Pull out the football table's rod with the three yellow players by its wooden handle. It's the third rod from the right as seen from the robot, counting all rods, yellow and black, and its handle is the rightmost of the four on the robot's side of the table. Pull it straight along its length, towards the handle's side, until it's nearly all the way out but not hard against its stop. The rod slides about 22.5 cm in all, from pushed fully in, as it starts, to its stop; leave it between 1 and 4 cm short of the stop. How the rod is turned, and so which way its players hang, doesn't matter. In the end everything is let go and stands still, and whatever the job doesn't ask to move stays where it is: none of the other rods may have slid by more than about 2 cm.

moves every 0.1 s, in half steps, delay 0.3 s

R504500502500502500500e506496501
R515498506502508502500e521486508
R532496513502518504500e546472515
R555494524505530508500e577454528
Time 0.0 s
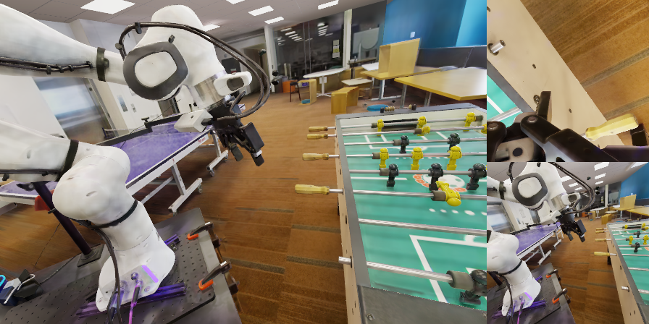C524 R495554363526596502443514581088e363472335

R581494539505538510500e613438540
R605502557507546511500e649430552
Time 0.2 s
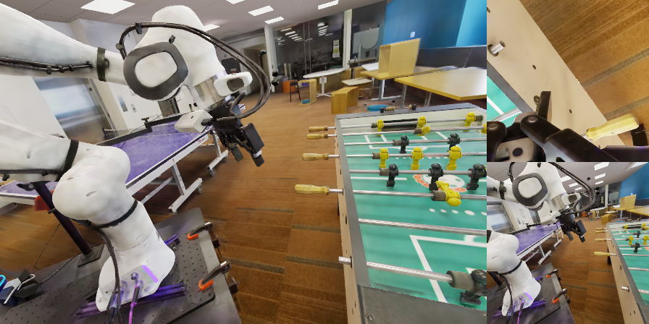C524 R496555363525597502447512584088e364471336

R623518575508552515500e678430565
R635536590506558517500e704438578
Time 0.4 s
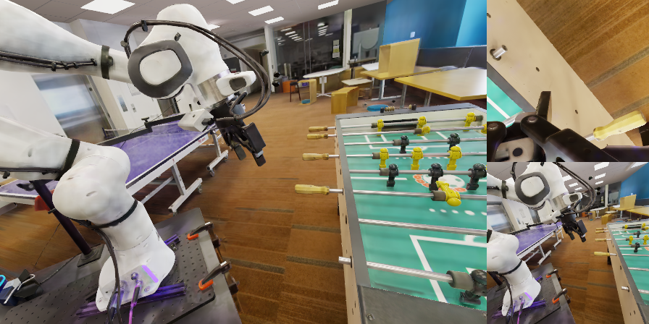C524 R500554365524597501455510589088e370468338

R642556605506560517500e719454589
R646576619506562517500e726474596
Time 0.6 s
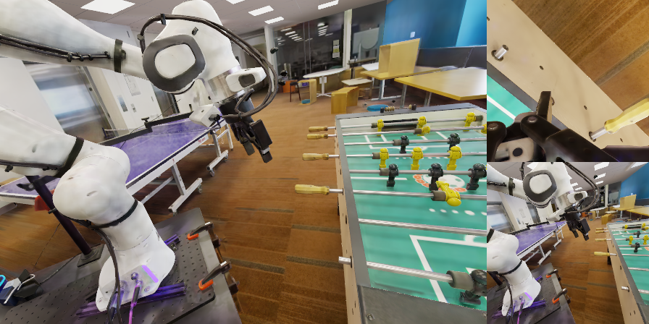C524 R507555370521598500467507594088e380463342

R641594630506562519500e726498600
R631610633506562519500e718520601
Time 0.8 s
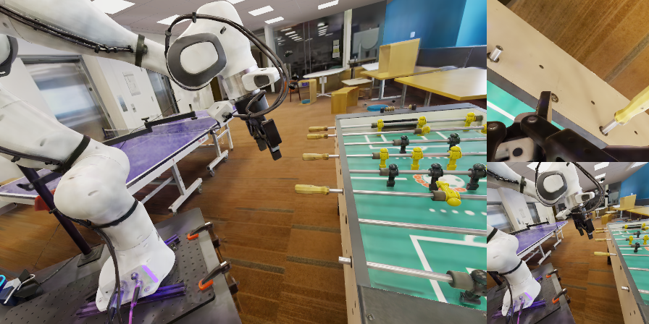C524 R516558377517598499482504598088e394460347

R619620634506560517500e704540597
R604624625506556515500e683554589
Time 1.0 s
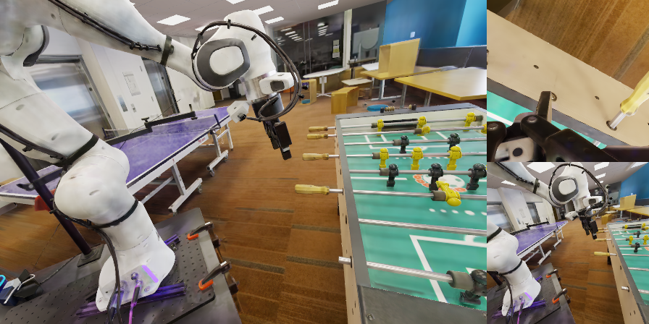C524 R524565386512599498497502600088e408459354

R589620615505550513500e658562579
R571606601505544511500e628562569
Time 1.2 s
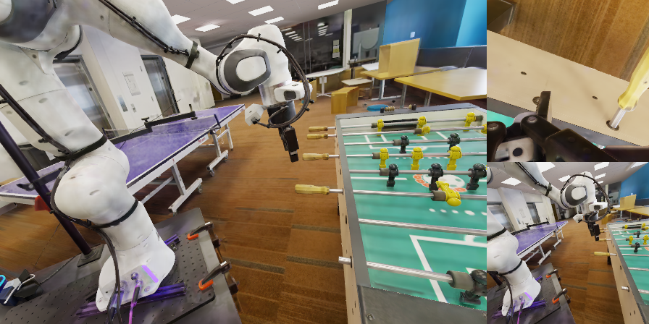C524 R531574396508600498512501599088e422461360

R555584583505536510500e599556556
R541554560505526506500e567542539
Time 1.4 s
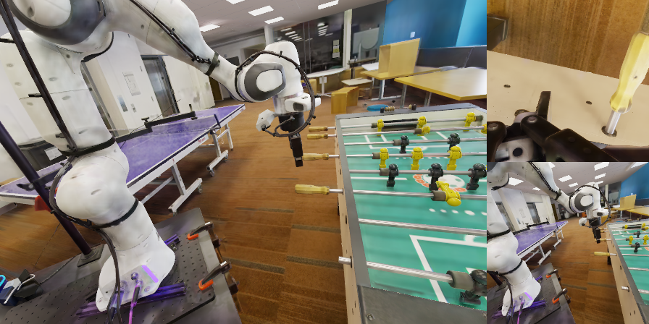C524 R536584403503600498523501597088e433465366

R530524537502516502500e539526522
R522504522502510500500
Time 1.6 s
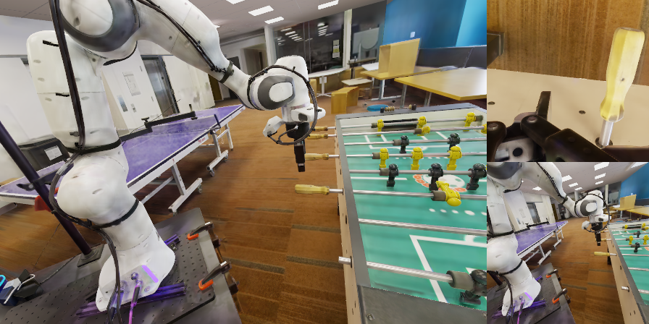C524 R538590408501600499530501595088e439468369

R516494514502506500500
R509490511
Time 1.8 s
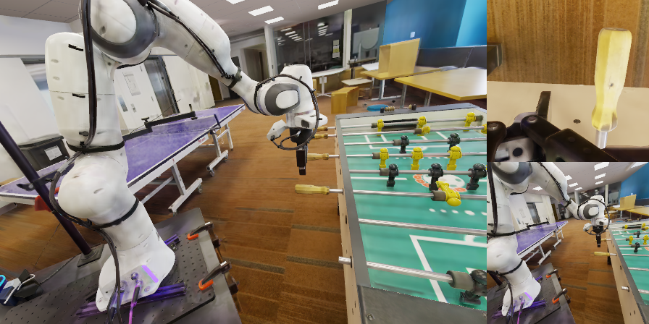C524 R540593411499600499534501594088e443471371

R507492509
R505494508
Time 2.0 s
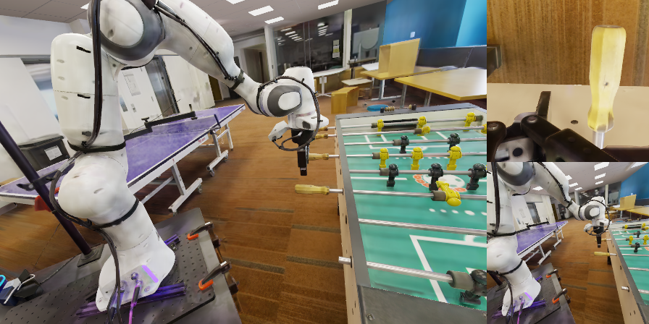C524 R541593412500600499535501594088e444471372

R503496506
R500498504
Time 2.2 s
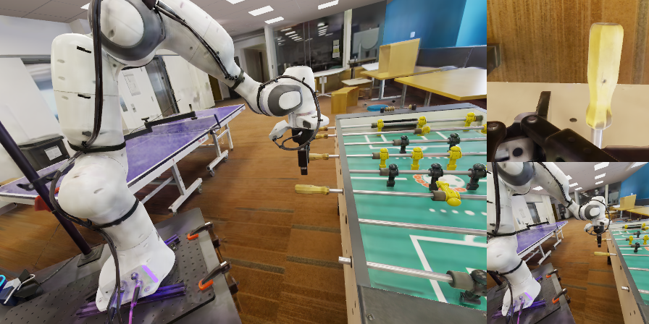C524 R542593412500600499536501593088e444471372

hold
hold
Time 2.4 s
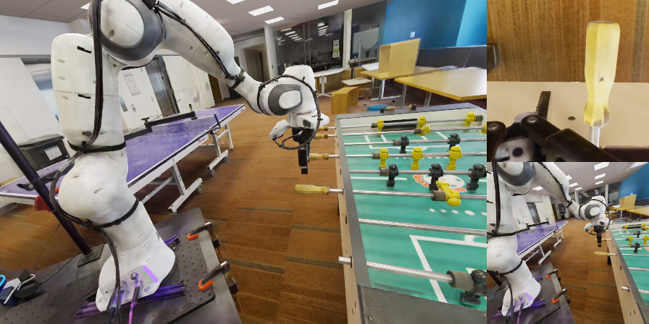C524 R542593412500600500536500593088e444471372

hold
hold
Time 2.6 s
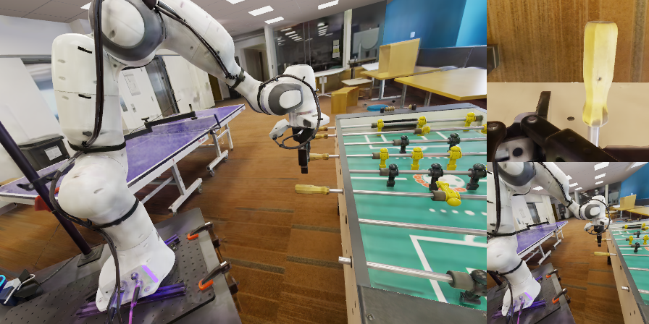C524 R542593413500600500537500593088e444472372

hold
hold
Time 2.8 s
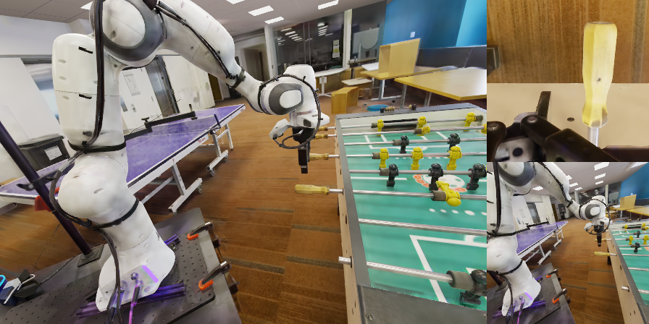C524 R542593413499600500537501593088e444472372

R496516502
R494532505
R491560507
R491582509
R493570509
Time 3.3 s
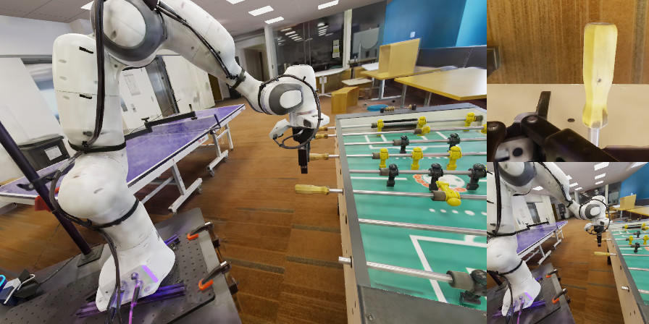C524 R542594413499600499537501593088e445472373

R493576507
R495578507501500494500
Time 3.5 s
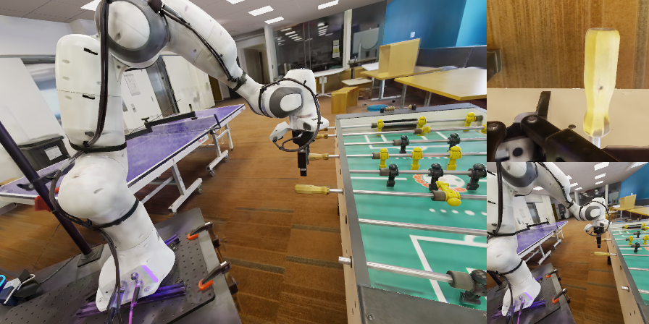C524 R541600414498600499537502593088e447474374

R495574507503500494500
R494572505
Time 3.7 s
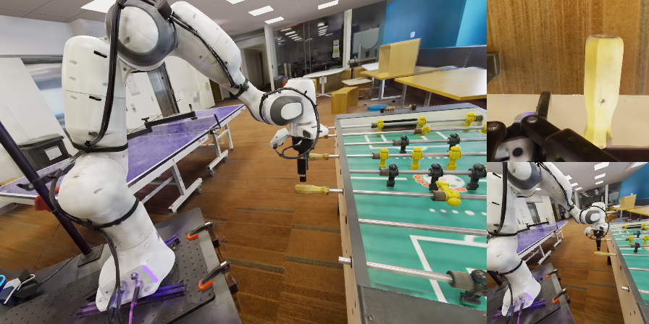C524 R540604414497600499537502593088e449475375

R496556502
R498542502
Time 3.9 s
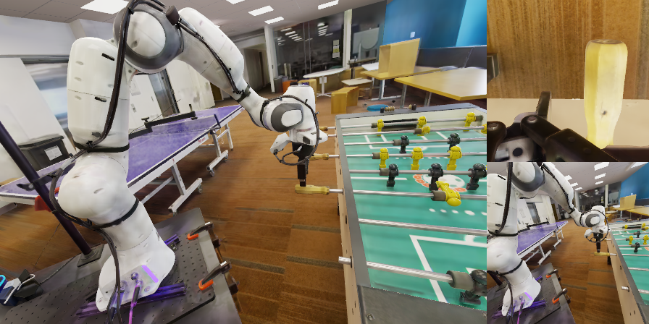C524 R540611415498600499537502593088e452478376

R500526500
R500516502
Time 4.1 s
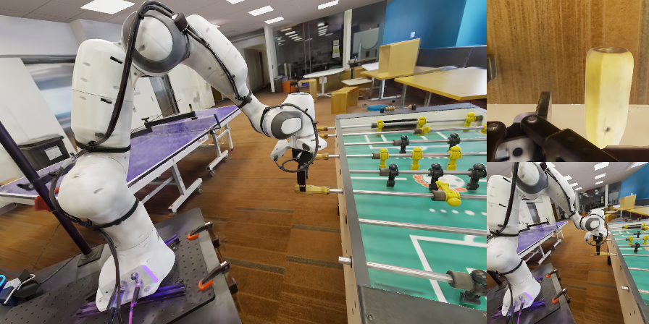C524 R540616415498600499537501593088e454480377

R500508502
R500506502
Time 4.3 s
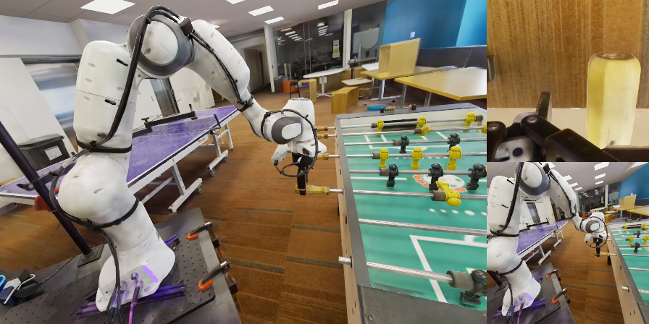C524 R540618415498600499537501593088e454481377

R500504502502498496460
R500502502502498496460
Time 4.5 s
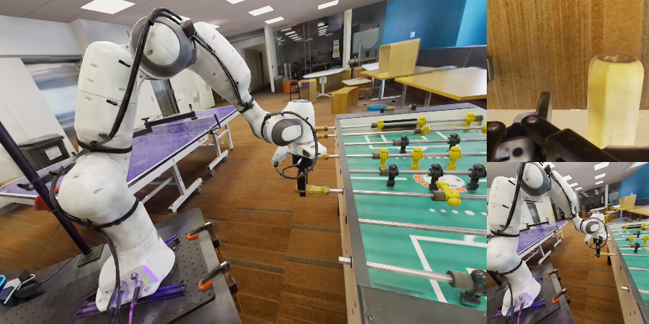C524 R540619415498600499537501593088e455481378

R500502502502498496460
R500502500502498496460
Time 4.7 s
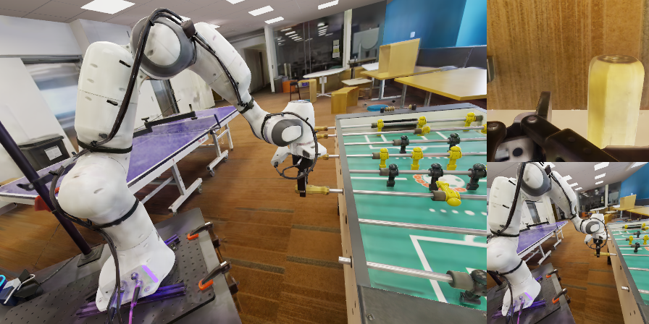C524 R540619415498600499537501593081e455481378

R500502500502498496460
R498502498500498498460
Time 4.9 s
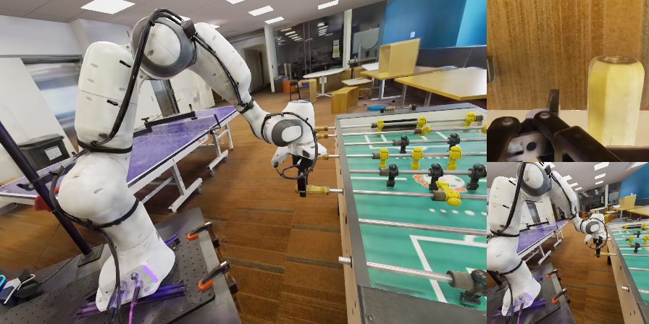C524 R540619415498600500537501593067e455481378

R496500498500498498460
R498498498500498498461
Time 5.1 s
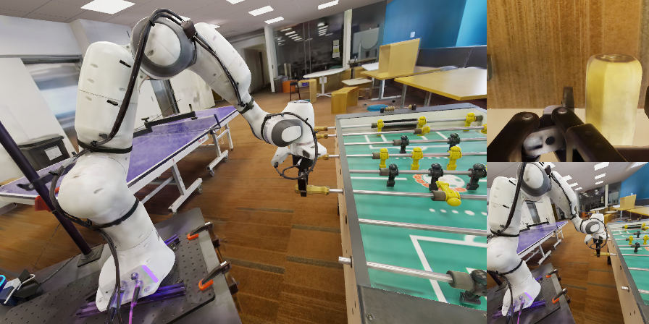C524 R540619415499600500537500593044e455481378

R498498500500498498464
R498498500500498498464
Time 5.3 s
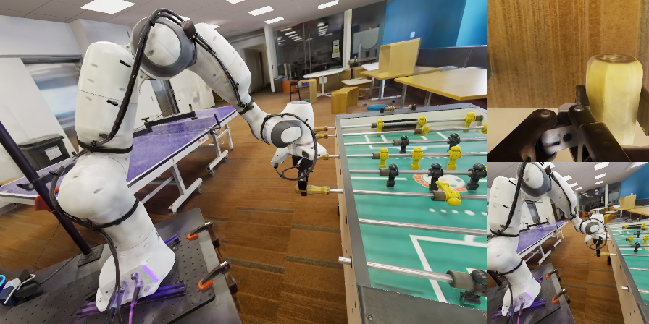C524 R540619415499600500537500593036e455481378

R498498500500498498464
hold
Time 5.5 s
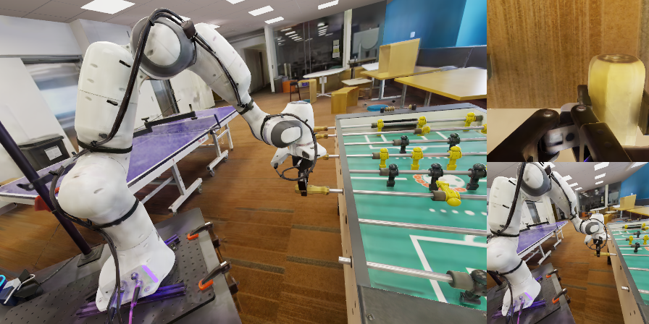C524 R540619415499600500537500593036e455481378

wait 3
R487498505
R477498509
R452498519
R429498528
R405498536
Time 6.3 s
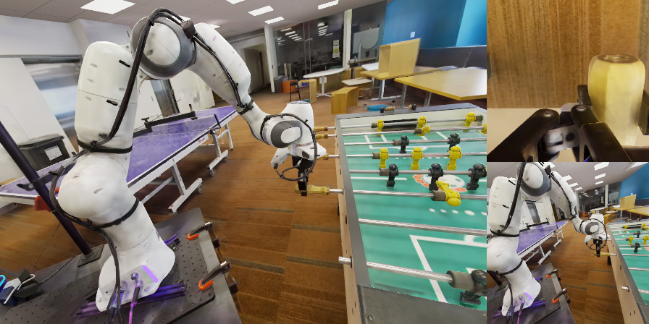C524 R540619415500600500537500593036e455481378

R392498542
R403498537
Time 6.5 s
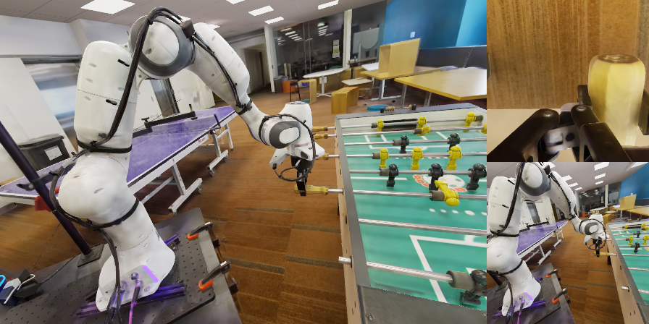C524 R537619416500600501537499593036e453480378

R403498537
R404498539
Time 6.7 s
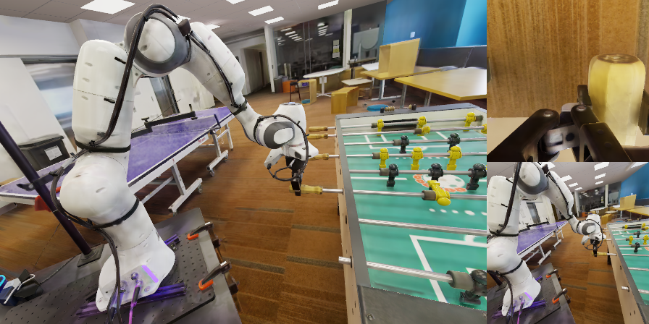C524 R529619419500600501537499593036e450477378

R411498536
R405498536
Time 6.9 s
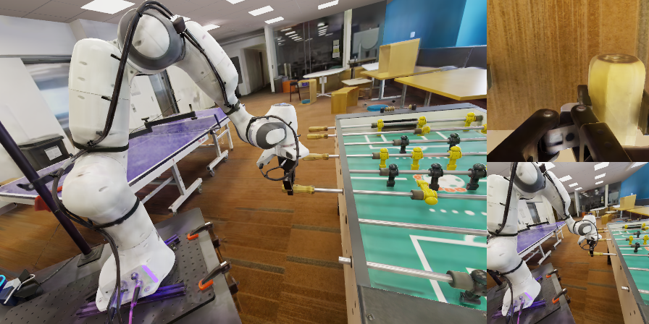C524 R523619421500600501537500593036e447475379

R402498539
R415498533
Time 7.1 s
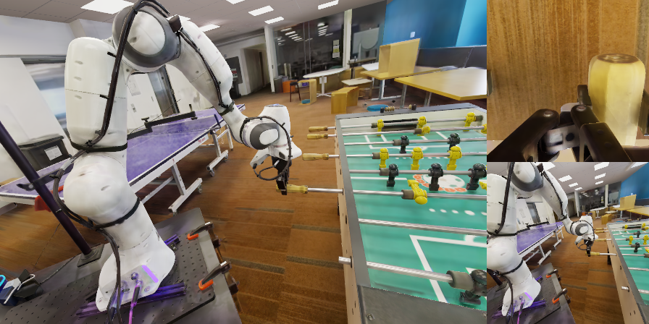C524 R519619423500600501537500593036e445474379

R419498533
R429498528
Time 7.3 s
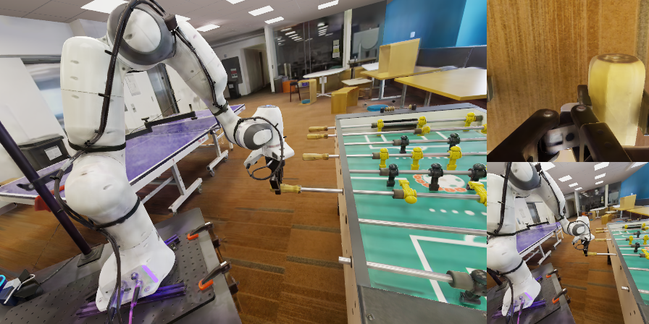C524 R511619426500600501537500593036e442472379

R436498525
R450498520
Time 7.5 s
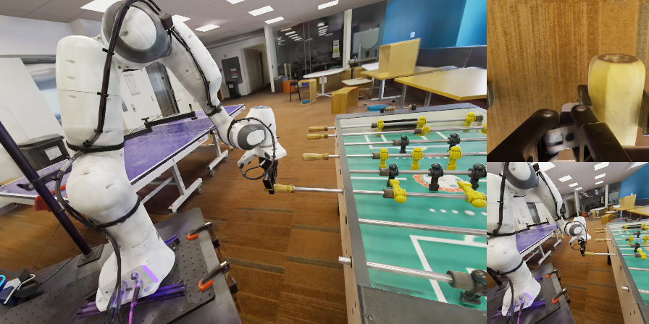C524 R507619427499600501537500593036e440472380

R458498517
R464498516
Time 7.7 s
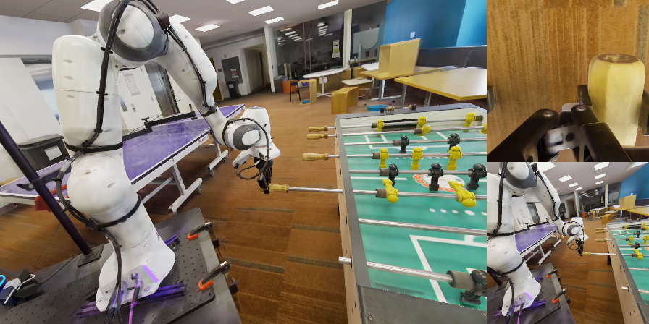C524 R503619429499600501537500593036e438471380

R467498514
R469498513
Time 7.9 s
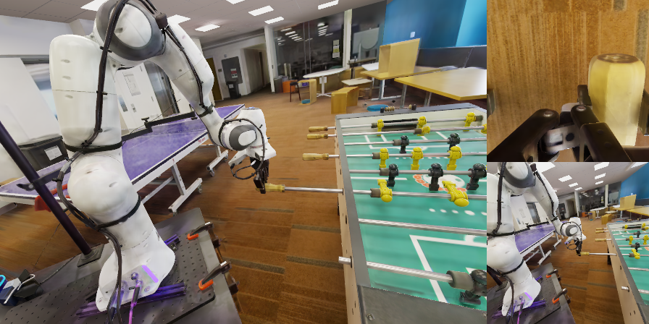C524 R499619430499600501537500593036e437470380

R471498513
R475498511
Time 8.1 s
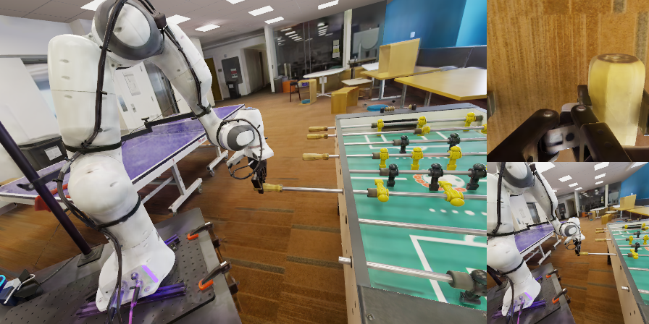C524 R498619431499600501537500593036e436470380

R477498511
R475498511
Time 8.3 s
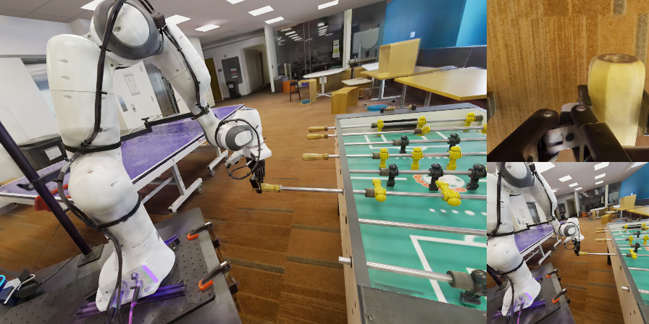C524 R496619432499600501537500593036e435469380

R479498510
R483498508
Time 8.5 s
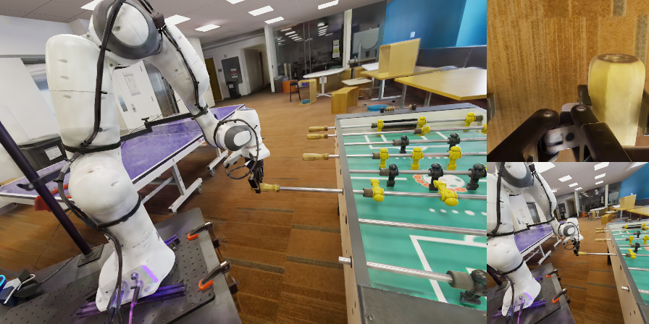C524 R495619432499600501537500593036e435469380

R487498505
R490498505
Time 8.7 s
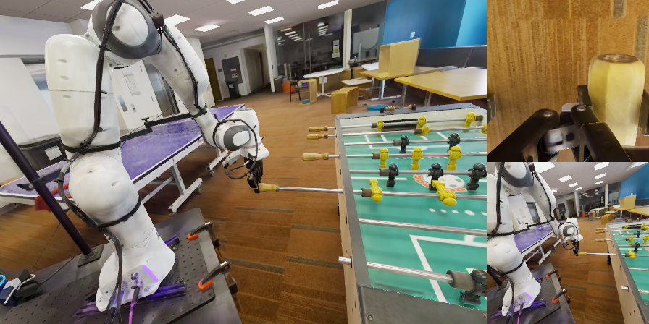C524 R494619432499600501537500593036e435469380

R490498505
R490498505
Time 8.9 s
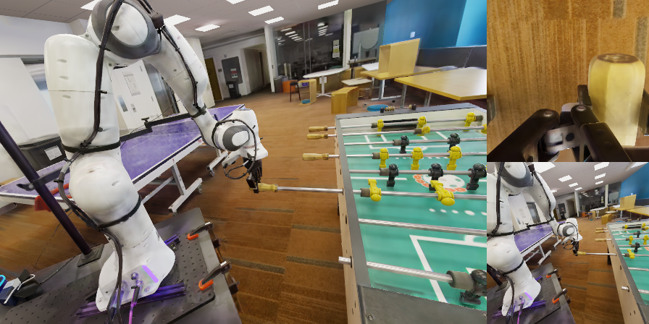C524 R494619432499600501537500593036e434469380

R490498505
R490498505
R490498505
R490498505498498498530
R490498505498498498530
R490498505498498498530
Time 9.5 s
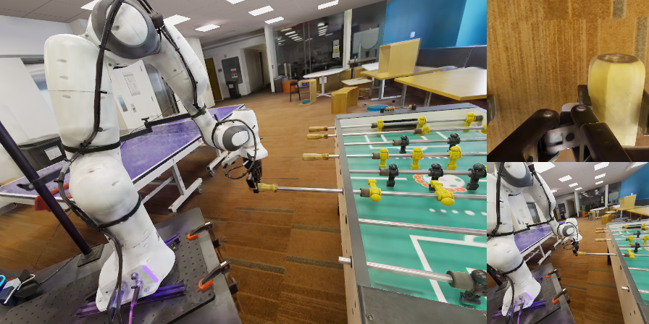C524 R494619432499600501537500593036e434469380

R492498503498500498523
R498496500498500498514
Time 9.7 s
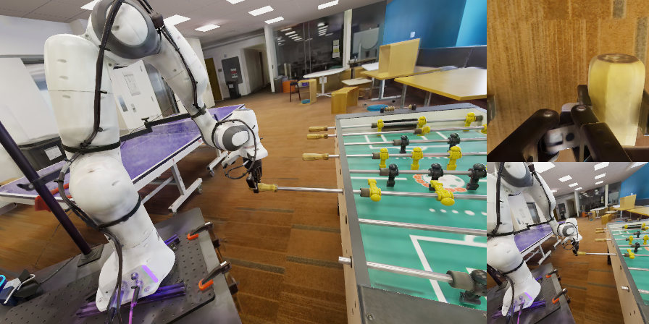C524 R493619433499600501537500593043e434469380

R502496496500500500506
R504496496
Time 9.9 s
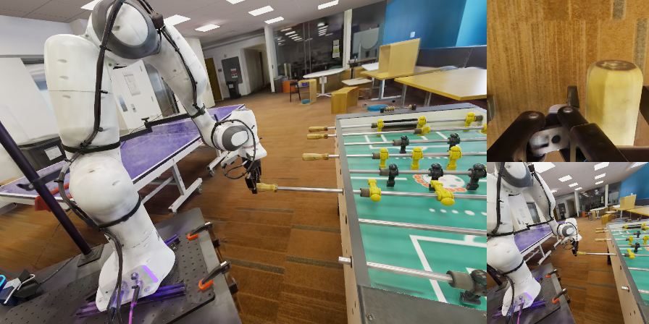C524 R492620434500600500536500593063e434469380

R504496496
R504496496
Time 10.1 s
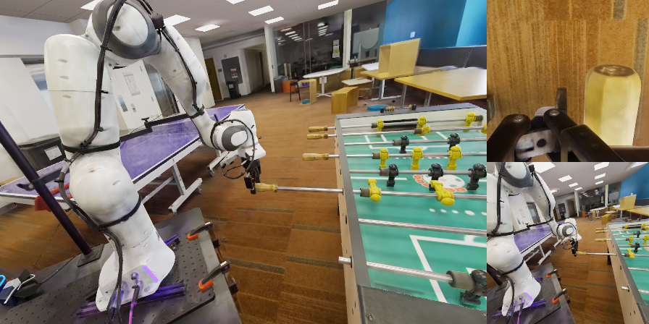C524 R492620434500600500536500593066e434469380

R504496496
R504496496
R502496496
hold
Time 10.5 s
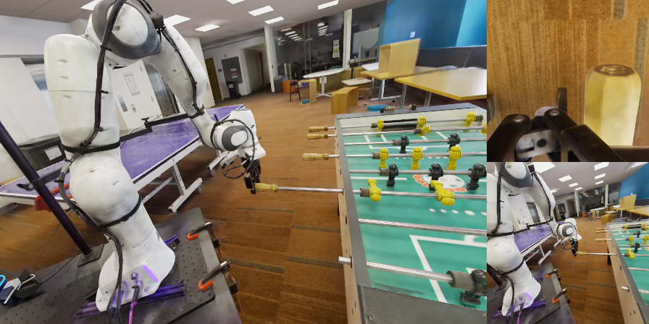C524 R492619433500600500536500593066e434469380

R498480500500498500522
R496464500500498500522
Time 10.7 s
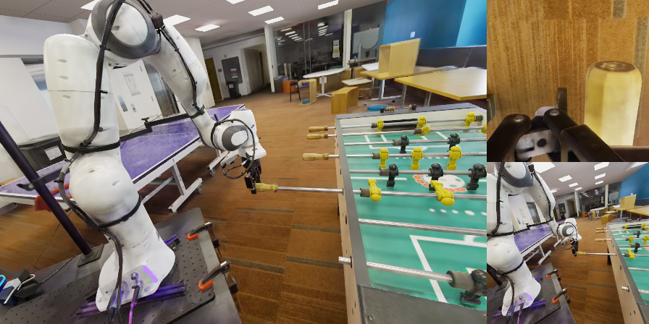C524 R493619433500600500537500593066e434469380

R496430500498500500519
R492402499498500502510
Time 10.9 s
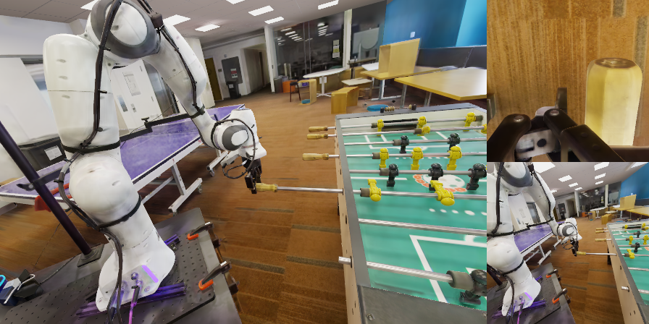C524 R493619433500600500537499593069e434469380

R492384499
R492376499
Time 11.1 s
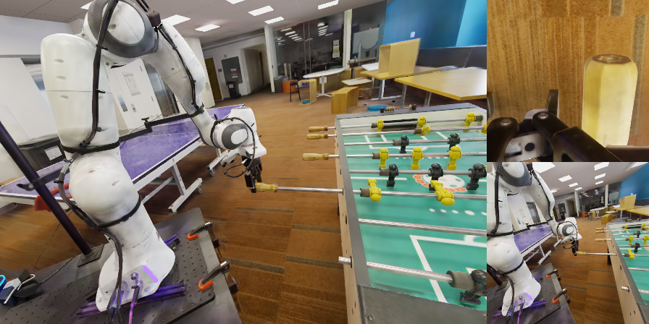C524 R494616433501600501537499593086e432467378

R490396499
R490418501
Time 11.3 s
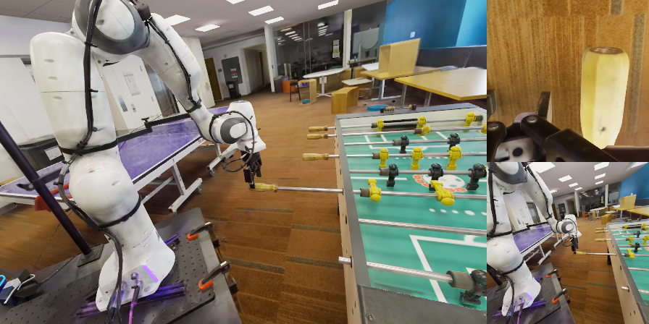C524 R494606433501600500537500593088e426464374

R492450503
R492472505
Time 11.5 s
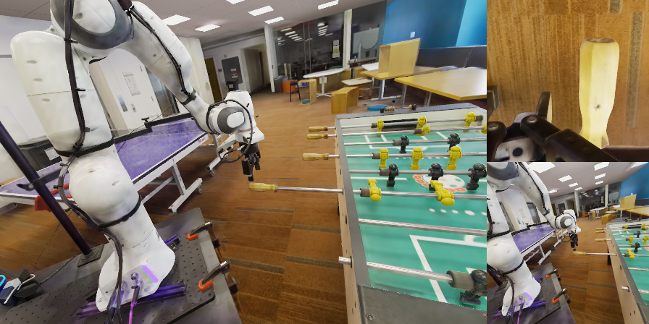C524 R494597433502600500537499593088e421462370

R495490507
R495498507
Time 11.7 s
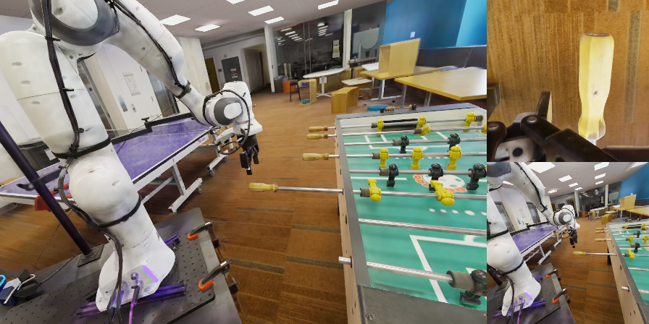C524 R493593432502600500537499593088e419461368

R497500506
R497500506
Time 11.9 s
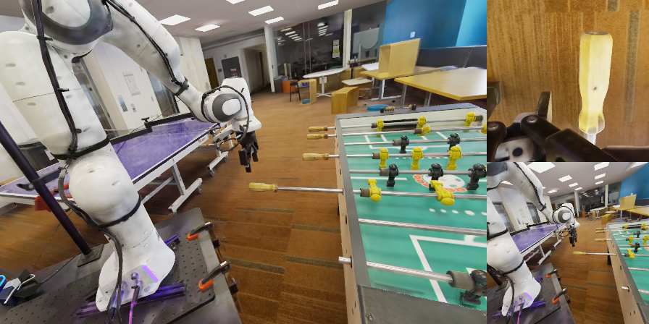C524 R493592432502600500537499593088e418461367

R497500506
R497500506
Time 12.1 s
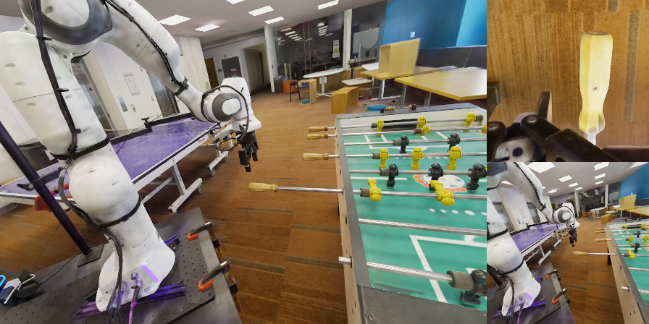C524 R493592432502600500537499593088e418461367

R499500508
R501500508
R503500506
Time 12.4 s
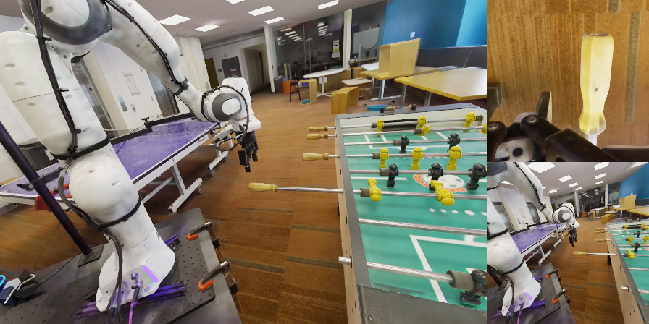C524 R492592432501600500537500593088e418461367

R504502504
R504504504
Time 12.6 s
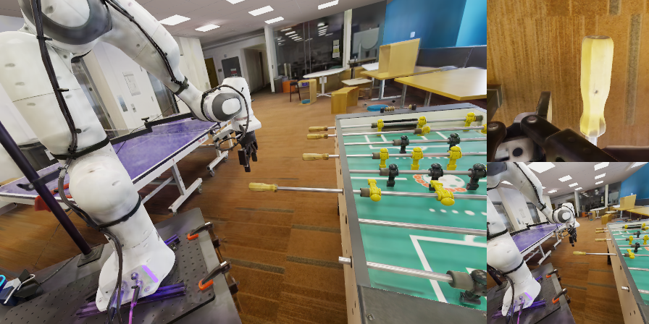C524 R492592433500600500537500593088e418461367

R502506502
R502506502
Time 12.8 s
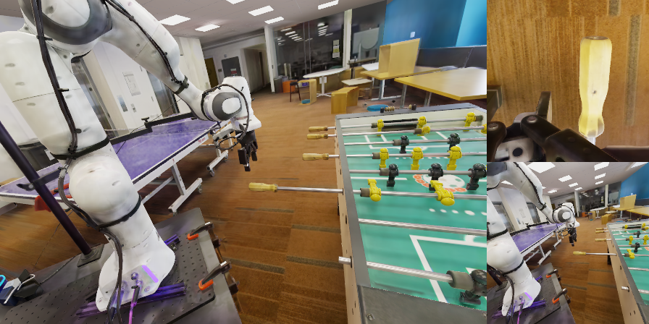C524 R492591433500600500537500593088e418461367

R502504500
hold
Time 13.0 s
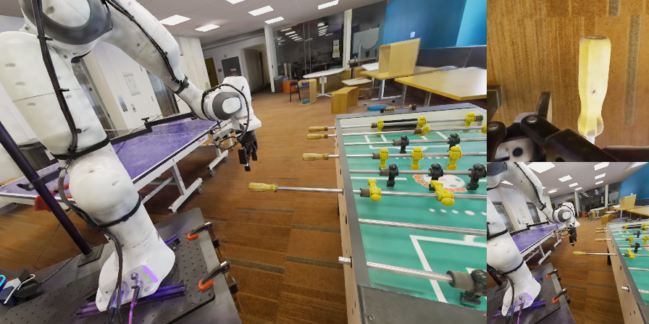C524 R492592433500600500537500593088e418461367

hold
hold
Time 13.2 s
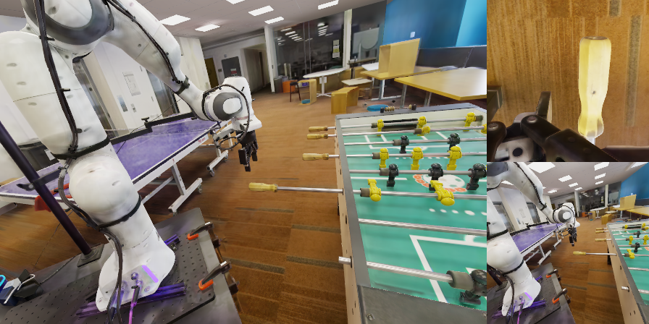C524 R493592433500600500537500593088e418461367

hold
hold
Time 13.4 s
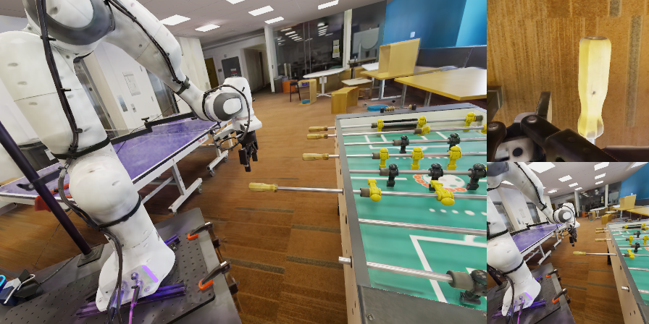C524 R493592433500600500537500593088e418461368

hold
hold
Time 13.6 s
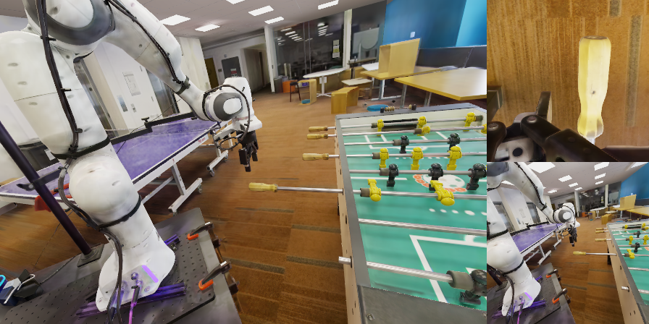C524 R493592433500600500537500593088e419461368

hold
hold
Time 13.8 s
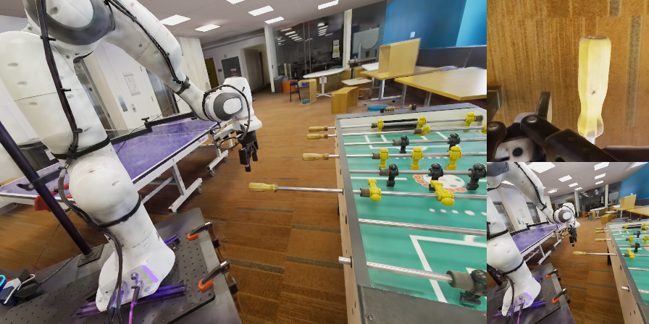C524 R493592433500600500537500593088e419461368

hold
hold
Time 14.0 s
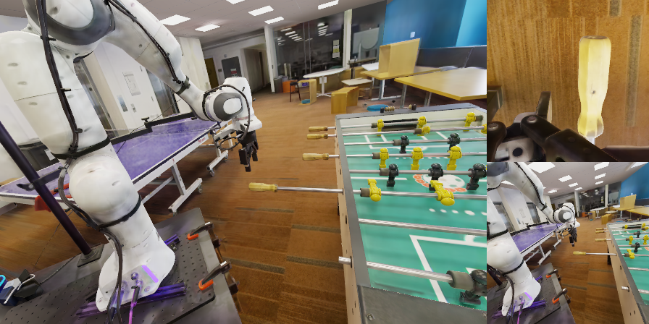C524 R493592433500600500537500593088e419461368

hold
hold
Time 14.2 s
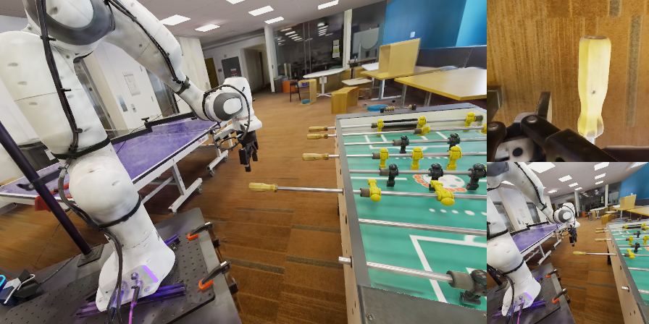C524 R493592433500600500537500593088e419461368

hold
hold
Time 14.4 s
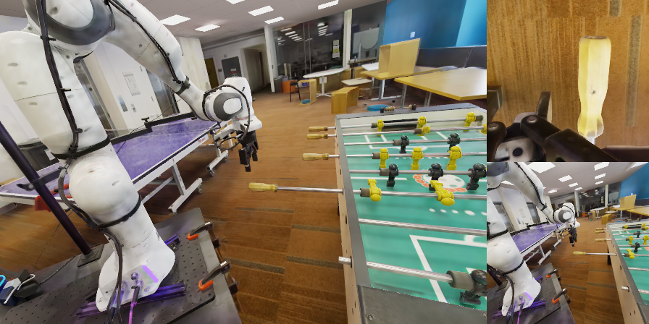C524 R493592433500600500537500593088e419461368

done
